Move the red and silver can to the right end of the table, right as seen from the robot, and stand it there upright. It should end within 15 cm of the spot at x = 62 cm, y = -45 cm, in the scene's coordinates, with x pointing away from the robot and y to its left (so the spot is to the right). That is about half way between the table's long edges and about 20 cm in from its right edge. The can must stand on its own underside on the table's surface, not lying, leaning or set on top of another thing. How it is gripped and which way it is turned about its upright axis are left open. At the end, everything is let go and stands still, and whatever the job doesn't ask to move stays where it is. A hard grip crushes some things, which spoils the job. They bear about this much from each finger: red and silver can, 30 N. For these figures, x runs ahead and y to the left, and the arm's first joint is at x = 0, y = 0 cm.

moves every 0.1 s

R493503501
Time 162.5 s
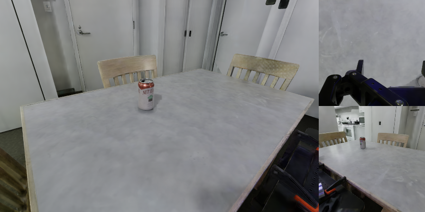C528 R586486377501600497420499439089e648405276

R486506502
R467513506
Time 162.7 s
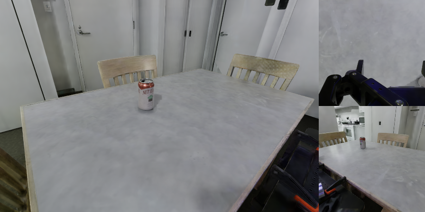C528 R585487377501600497421499439089e647405277

R450519509
R431526512
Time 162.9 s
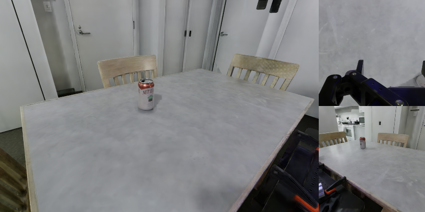C528 R579490378501600498421499438089e644404280

R420530515
R414533518
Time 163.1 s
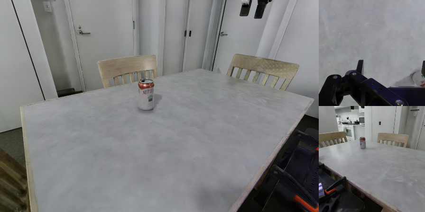C528 R568495379501600498422499438089e639403286

R411534520
R411536522500502500500
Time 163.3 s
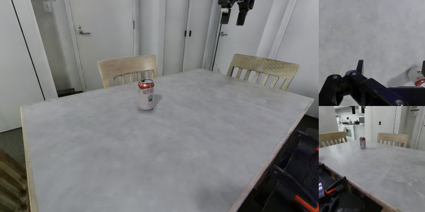C528 R556500380501600498422500438089e632402294

R411536522
R412537521
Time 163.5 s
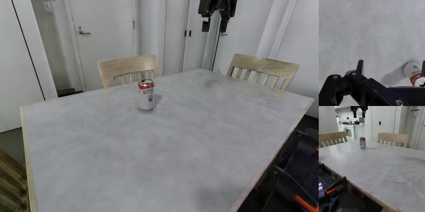C528 R544506383501600499422500438089e623403301

R412538521
R413539522
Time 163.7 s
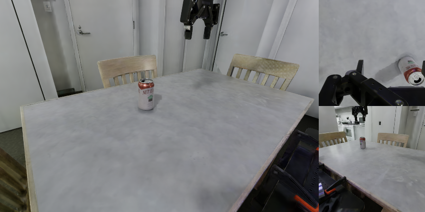C528 R532512384501600499422500438089e615405308

R413541522
R414544523
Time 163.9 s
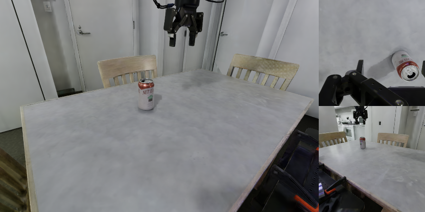C528 R520518386500600498421499438089e606409315

R416547523
R423549522
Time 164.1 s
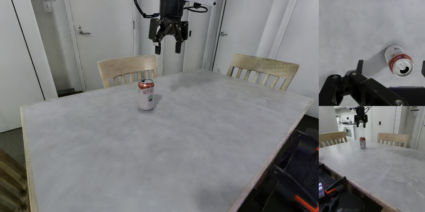C528 R509525387500600497421498438089e598415321

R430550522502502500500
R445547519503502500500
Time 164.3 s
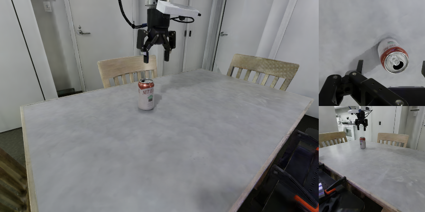C528 R500533389500600497421498438089e591421326

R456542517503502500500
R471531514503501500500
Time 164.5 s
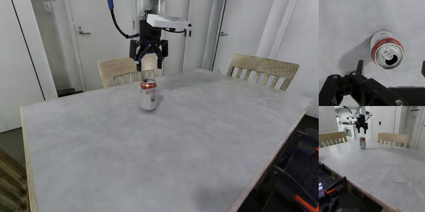C528 R495541390500600497421499438089e585427329

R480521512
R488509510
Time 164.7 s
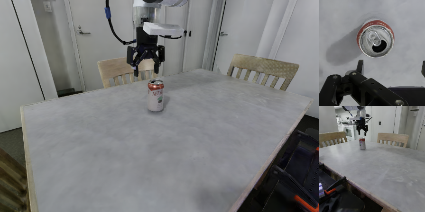C528 R493545391500600497421499438089e583430330

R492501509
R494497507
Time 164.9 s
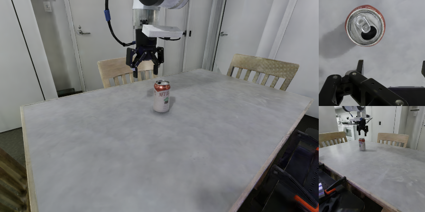C528 R492545391500600497421499438089e582431331

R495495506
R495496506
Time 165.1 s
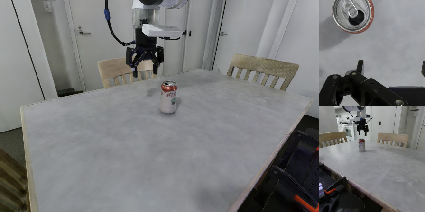C528 R492545392500600498421499438089e582431331

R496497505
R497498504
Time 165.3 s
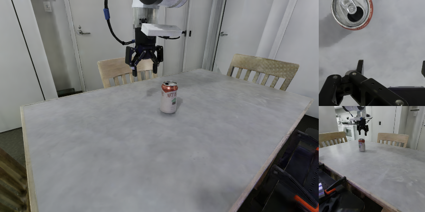C528 R491544392500600499421499439089e582431331

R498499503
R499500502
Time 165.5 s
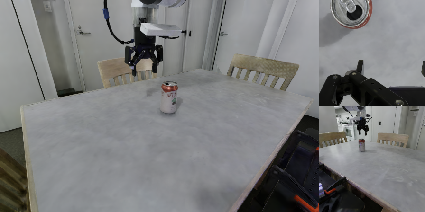C528 R491544392500600499421500439089e582431331

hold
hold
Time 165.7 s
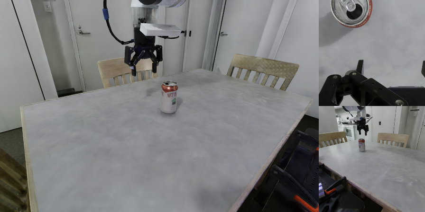C528 R491544393500600500421500439089e582431331

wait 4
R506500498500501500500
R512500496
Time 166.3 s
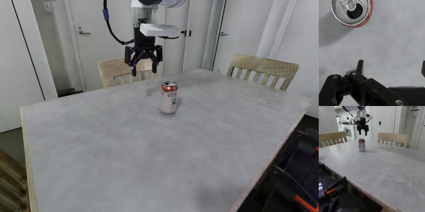C528 R491545393500600500420500439089e582431331

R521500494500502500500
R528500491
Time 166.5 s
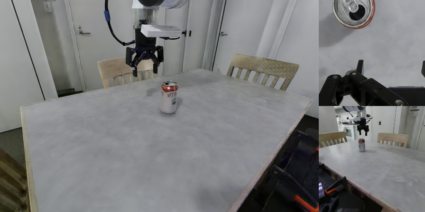C528 R492545393501600500420501440089e582431331

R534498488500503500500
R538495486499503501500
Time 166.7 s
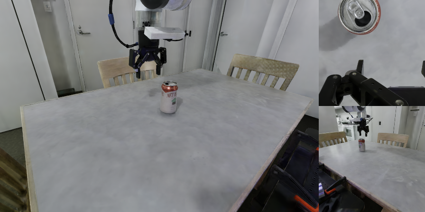C528 R496546393502600500419501441089e583430330

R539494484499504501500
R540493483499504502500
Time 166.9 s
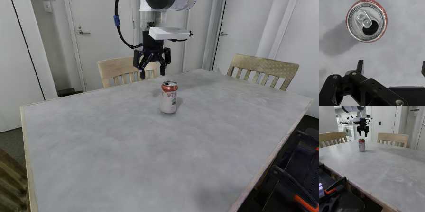C528 R500546392502600500419502442089e585427329

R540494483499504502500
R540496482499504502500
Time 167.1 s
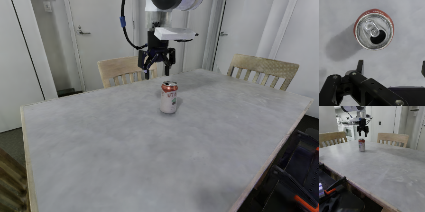C528 R504546391502600500418502443089e588425328

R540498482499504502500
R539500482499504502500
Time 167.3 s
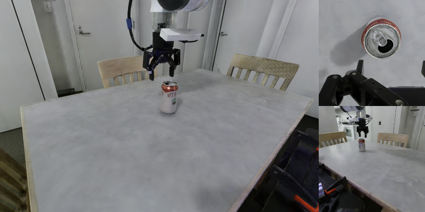C528 R509547390503600500417502444089e590423327

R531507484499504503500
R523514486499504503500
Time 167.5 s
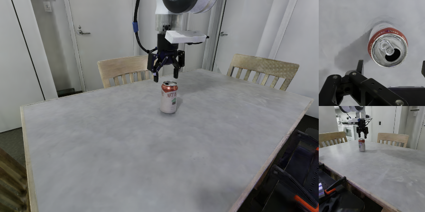C528 R512549389503600500416502446089e591421326

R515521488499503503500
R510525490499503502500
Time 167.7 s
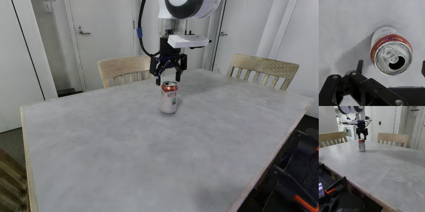C528 R514552388502600501416502447089e591421326

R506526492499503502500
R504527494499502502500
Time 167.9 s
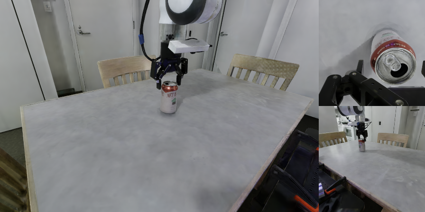C528 R515555387502600500415502447089e590422327

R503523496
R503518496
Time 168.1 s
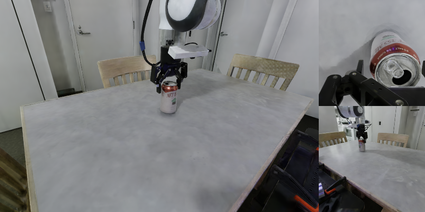C528 R515559387502600500415502447089e589424328

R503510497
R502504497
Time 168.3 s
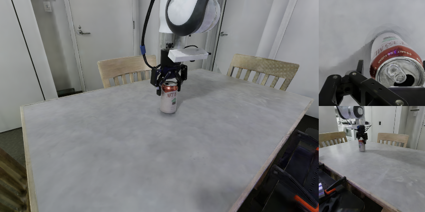C528 R515561387502600500415502447089e588424329

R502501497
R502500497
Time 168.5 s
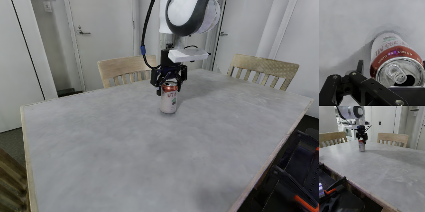C528 R515561387502600500415502447089e588424329

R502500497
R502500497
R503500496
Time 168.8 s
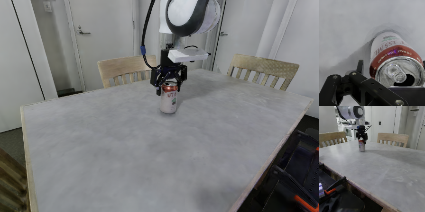C528 R515561387502600500415501448089e588424329

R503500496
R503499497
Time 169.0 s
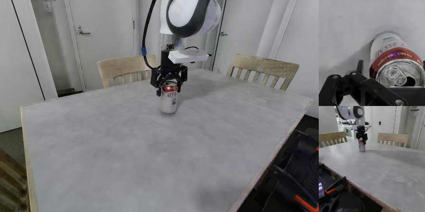C528 R515561387501600500414501448089e588424329

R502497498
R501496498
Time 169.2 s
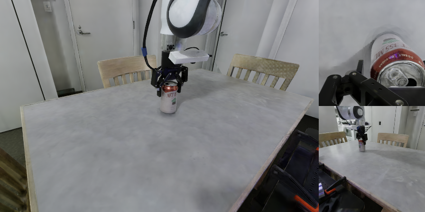C528 R515562387501600500414501449089e588424329

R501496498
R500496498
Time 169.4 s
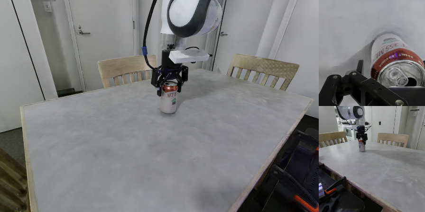C528 R515561387501600500414500449089e589424329

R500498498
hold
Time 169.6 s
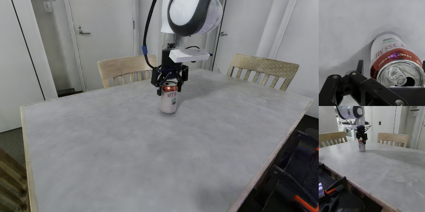C528 R515560386500600500414500449089e589424328

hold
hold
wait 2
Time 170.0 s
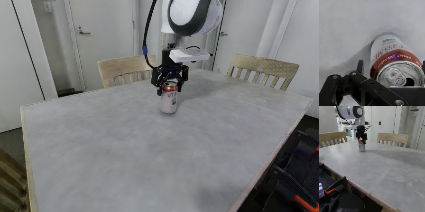C528 R515560386500600500414500449089e589424328

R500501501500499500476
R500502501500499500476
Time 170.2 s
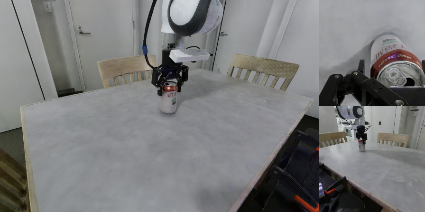C528 R516560386500600500414500448081e589424328

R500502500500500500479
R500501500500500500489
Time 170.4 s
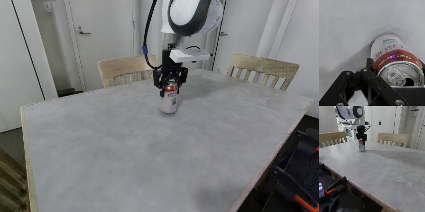C528 R516561386500600500414500448065e589424328

R499498500
R499494500
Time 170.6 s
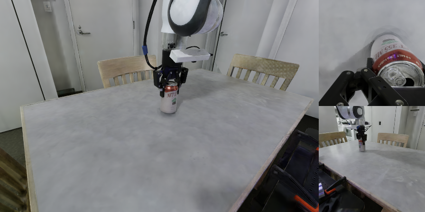C528 R516560386500600500414500448065e589424328

R499485500
R500477500
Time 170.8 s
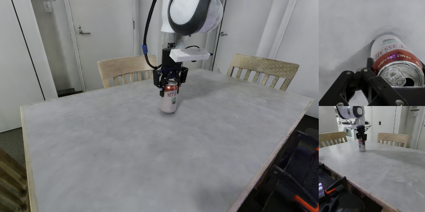C528 R515559386500600500414500448065e590423328

R500467500
R502461499
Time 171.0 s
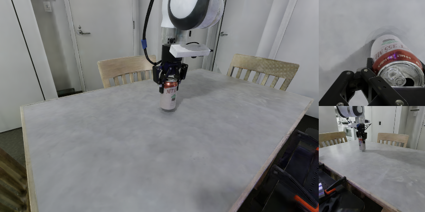C528 R515555387499600501414500448065e591422327

R503464498
R503471497
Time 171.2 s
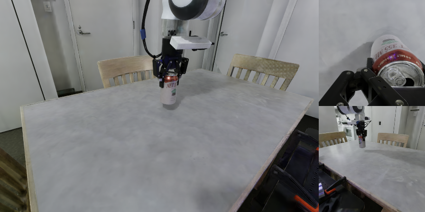C528 R515550387499600501414500448065e593420325

R503482497
R504491497
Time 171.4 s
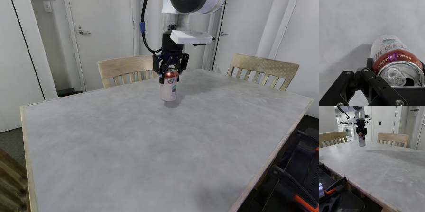C528 R515547387499600501414500448065e594418324

R504497497
R504499498
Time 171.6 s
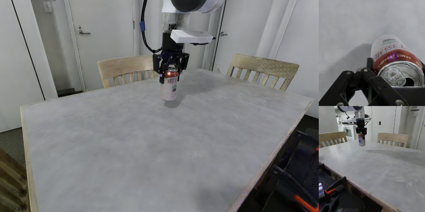C528 R515547387499600501415500448065e594418324

R503499498
R503498498
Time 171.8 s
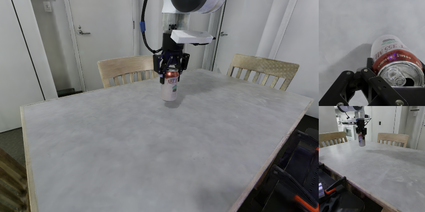C528 R515547387500600500414500448065e594418324

R502498499
R501497499
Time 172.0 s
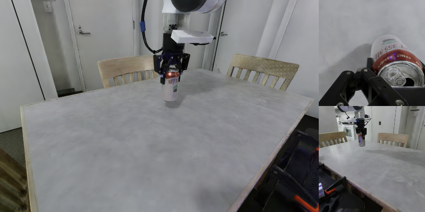C528 R516547386500600500414500448065e594418324

R500498500
hold
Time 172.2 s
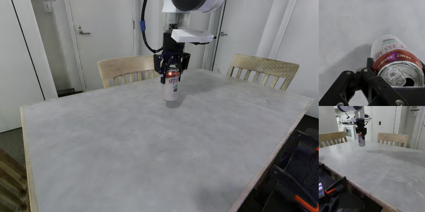C528 R516547386500600500414500448065e594418324

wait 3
R505500506
R511499511
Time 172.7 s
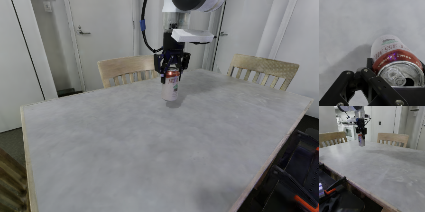C528 R516547387500600500414500448065e595418324

R527498525
R540496537
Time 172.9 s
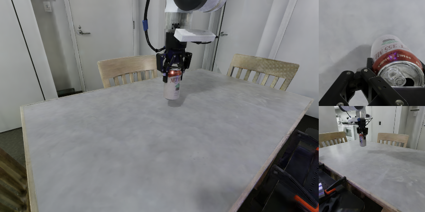C528 R519547390500600499415500448065e596418325

R555496549
R564496555
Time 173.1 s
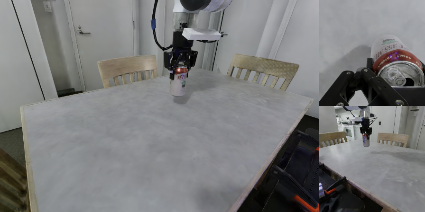C528 R527546398500600499414500448065e598418327

R569496556
R569497555
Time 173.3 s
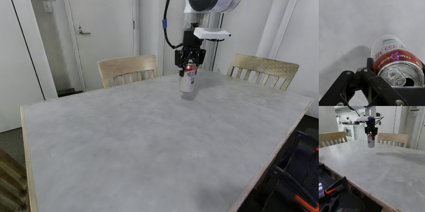C528 R538545408500600499414500449065e601417330

R567498554
R565499555
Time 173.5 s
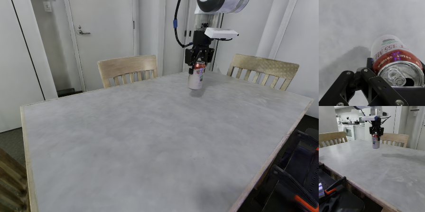C528 R549545416500600499414500449065e605417332

R563499557
R561500560
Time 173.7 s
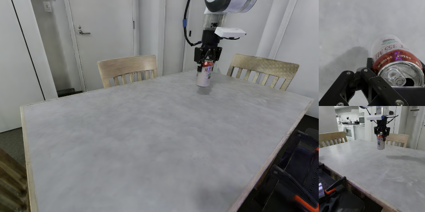C528 R560544424500600500414500449065e608417334

R560504563
R559508565
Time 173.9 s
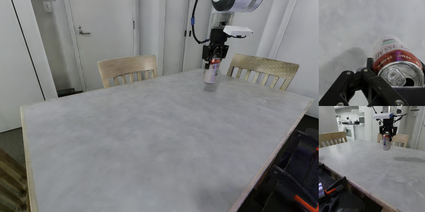C528 R570542432500600500414500449065e610418337

R559512567
R559514569
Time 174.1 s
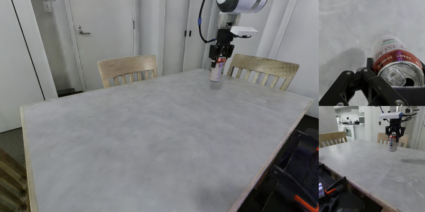C528 R580543441499600500414499449065e612420341

R560515570
R560515571
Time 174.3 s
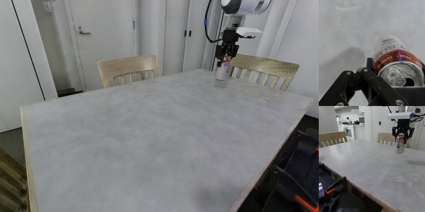C528 R590543450499600499414499449065e615424346

R558515570
R557514570
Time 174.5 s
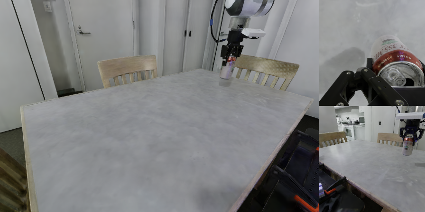C528 R600544459499600499414499449065e617428351

R551516565
R547518561
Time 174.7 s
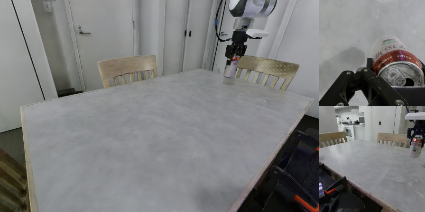C528 R608544466499600499414499449065e620433356

R533529549
R522540539
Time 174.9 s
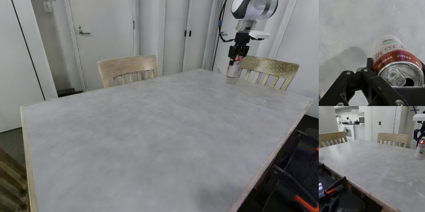C528 R614547472499600499414499449065e622438360

R510545528
R502545519
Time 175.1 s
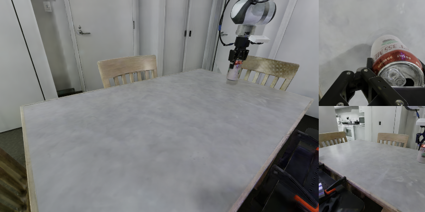C528 R616553474499600498414498449065e622443363

R499536515
R498527514
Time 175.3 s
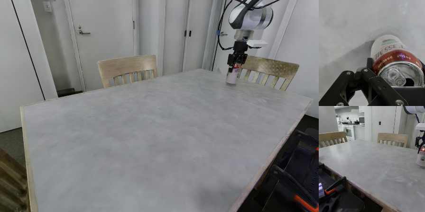C528 R616557475499600497414498449065e622446365

R498517514
R499512514503500499500
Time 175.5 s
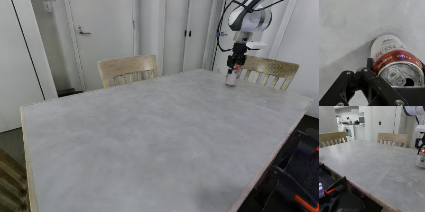C528 R616559475499600497414498449065e622447365

R499509513503500499500
R499509512503500499500
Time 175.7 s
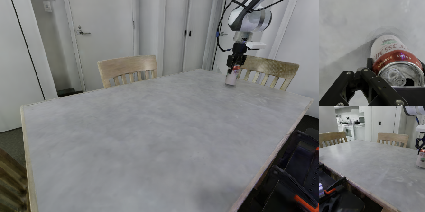C528 R616559475499600497414498449065e622448366

R499509511
R499510510
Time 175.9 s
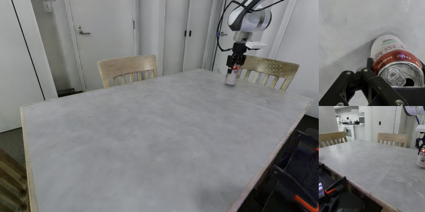C528 R616559476499600498414498448065e622448366

R500509509
R500507507
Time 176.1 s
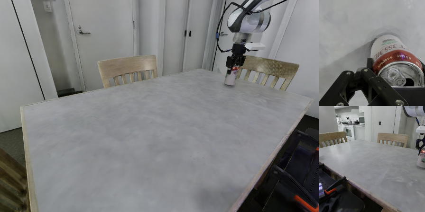C528 R616560477499600499414499448065e622449366

R500504504
R500501502
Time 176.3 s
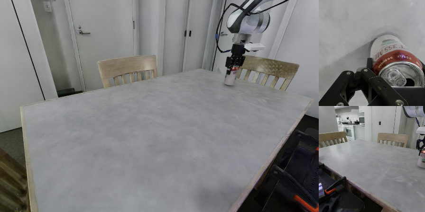C528 R616561478499600499414499448065e622450367

hold
hold
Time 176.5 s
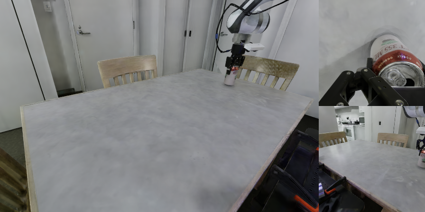C528 R616561478500600500414499448065e622450367

hold
hold
hold
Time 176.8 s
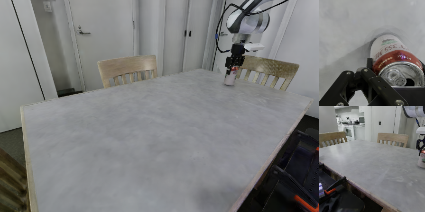C528 R616561478500600500415500448065e621450367

hold
hold
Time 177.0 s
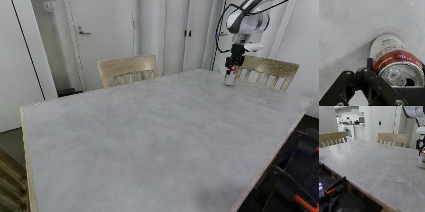C528 R616561478500600500415500448065e621450367

hold
hold
R501500499500500500524
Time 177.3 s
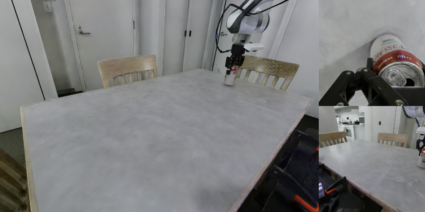C528 R616561478500600500415500448066e621450367

R501500499500500500524
R501499499500500500521
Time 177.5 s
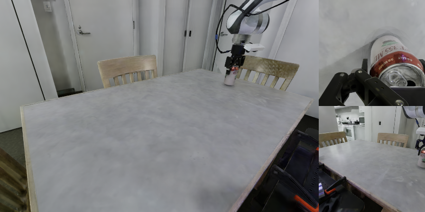C528 R616562478500600499415500448082e621451367

R500497499500500500512
R499491500
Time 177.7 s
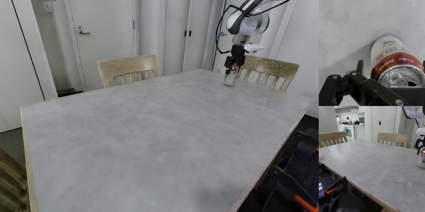C528 R616562478500600499415500448089e621451367

R499486500
R499473499
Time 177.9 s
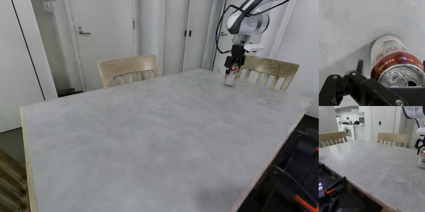C528 R616561479500600500415500448089e621450367

R499460499
R500443498
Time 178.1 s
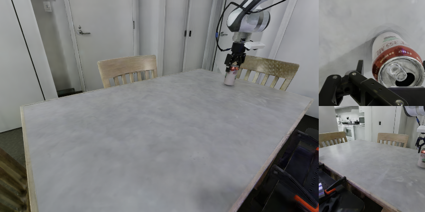C528 R616557480500600501415501448089e621449366

R500431494
R500429492
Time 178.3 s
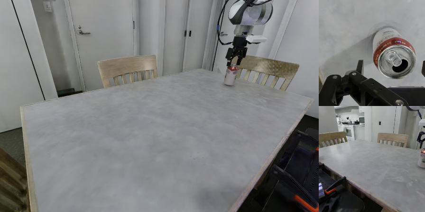C528 R616548480499600502414500448089e622445364

R500432491
R501447491497500499500
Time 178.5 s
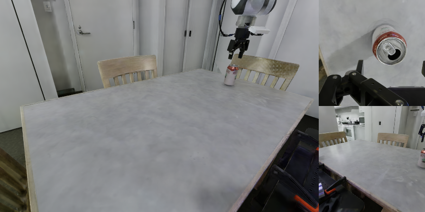C528 R615538480499600502415500448089e622442362

R501462491497500499500
R502478492497500498500
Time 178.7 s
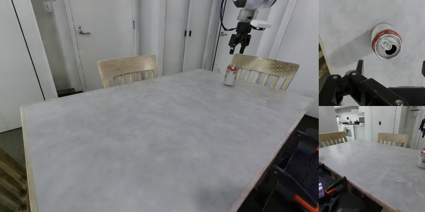C528 R615533480499600502415500448089e622440361

R502489493497500498500
R502494493497500498500
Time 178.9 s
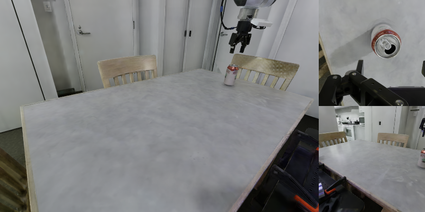C528 R615532480499600501415500448089e622439361

R502494494497500498500
R503494494498500498500
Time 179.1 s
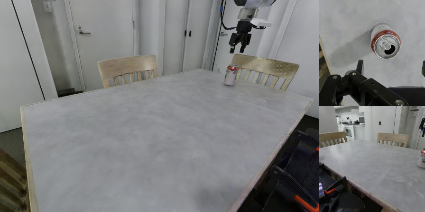C528 R615532479499600501414499448089e622439361

R503494495
R502494496
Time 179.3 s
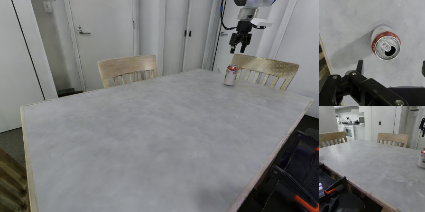C528 R616532479500600500414500448089e622439361

R501494497
R500495498
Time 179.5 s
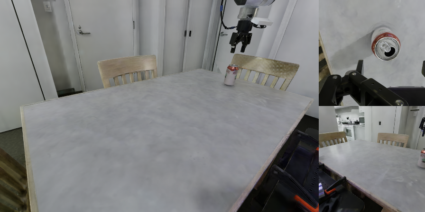C528 R616531479500600500414500448089e622439361

R500497498
hold
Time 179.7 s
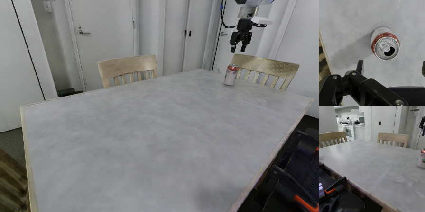C528 R616531478500600500414500448089e622439360

hold
R500502499
R500502499
R500502499
R500502499
R500502499
hold
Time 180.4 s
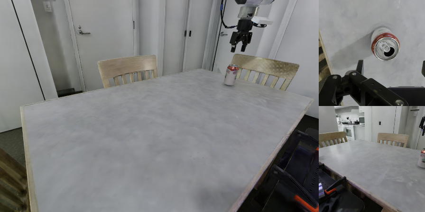C528 R616531478500600499414500448089e622439360

hold
hold
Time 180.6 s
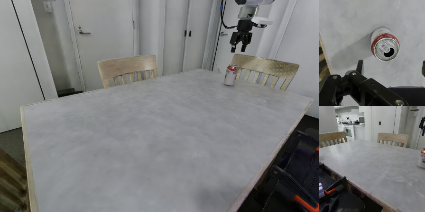C528 R616531478500600499414500448089e622439360

hold
hold
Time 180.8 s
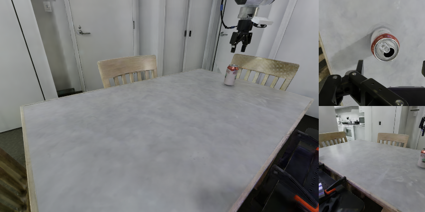C528 R616531478500600499414500448089e622439360

hold
hold
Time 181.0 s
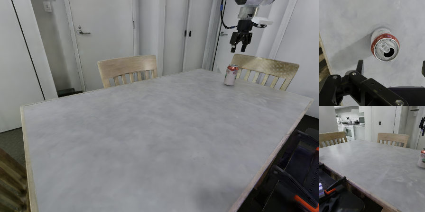C528 R616531478500600499414500448089e622439360

hold
hold
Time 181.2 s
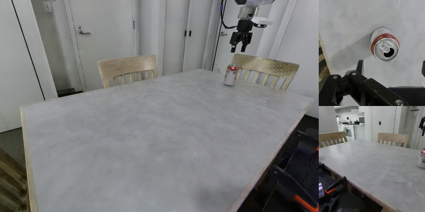C528 R616531478500600499414500448089e622439360

hold
hold
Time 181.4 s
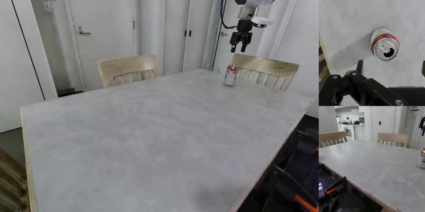C528 R616531478500600499414500448089e622439360

hold
hold
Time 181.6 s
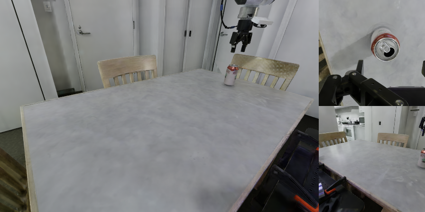C528 R616531478500600499414500448089e622439360

done
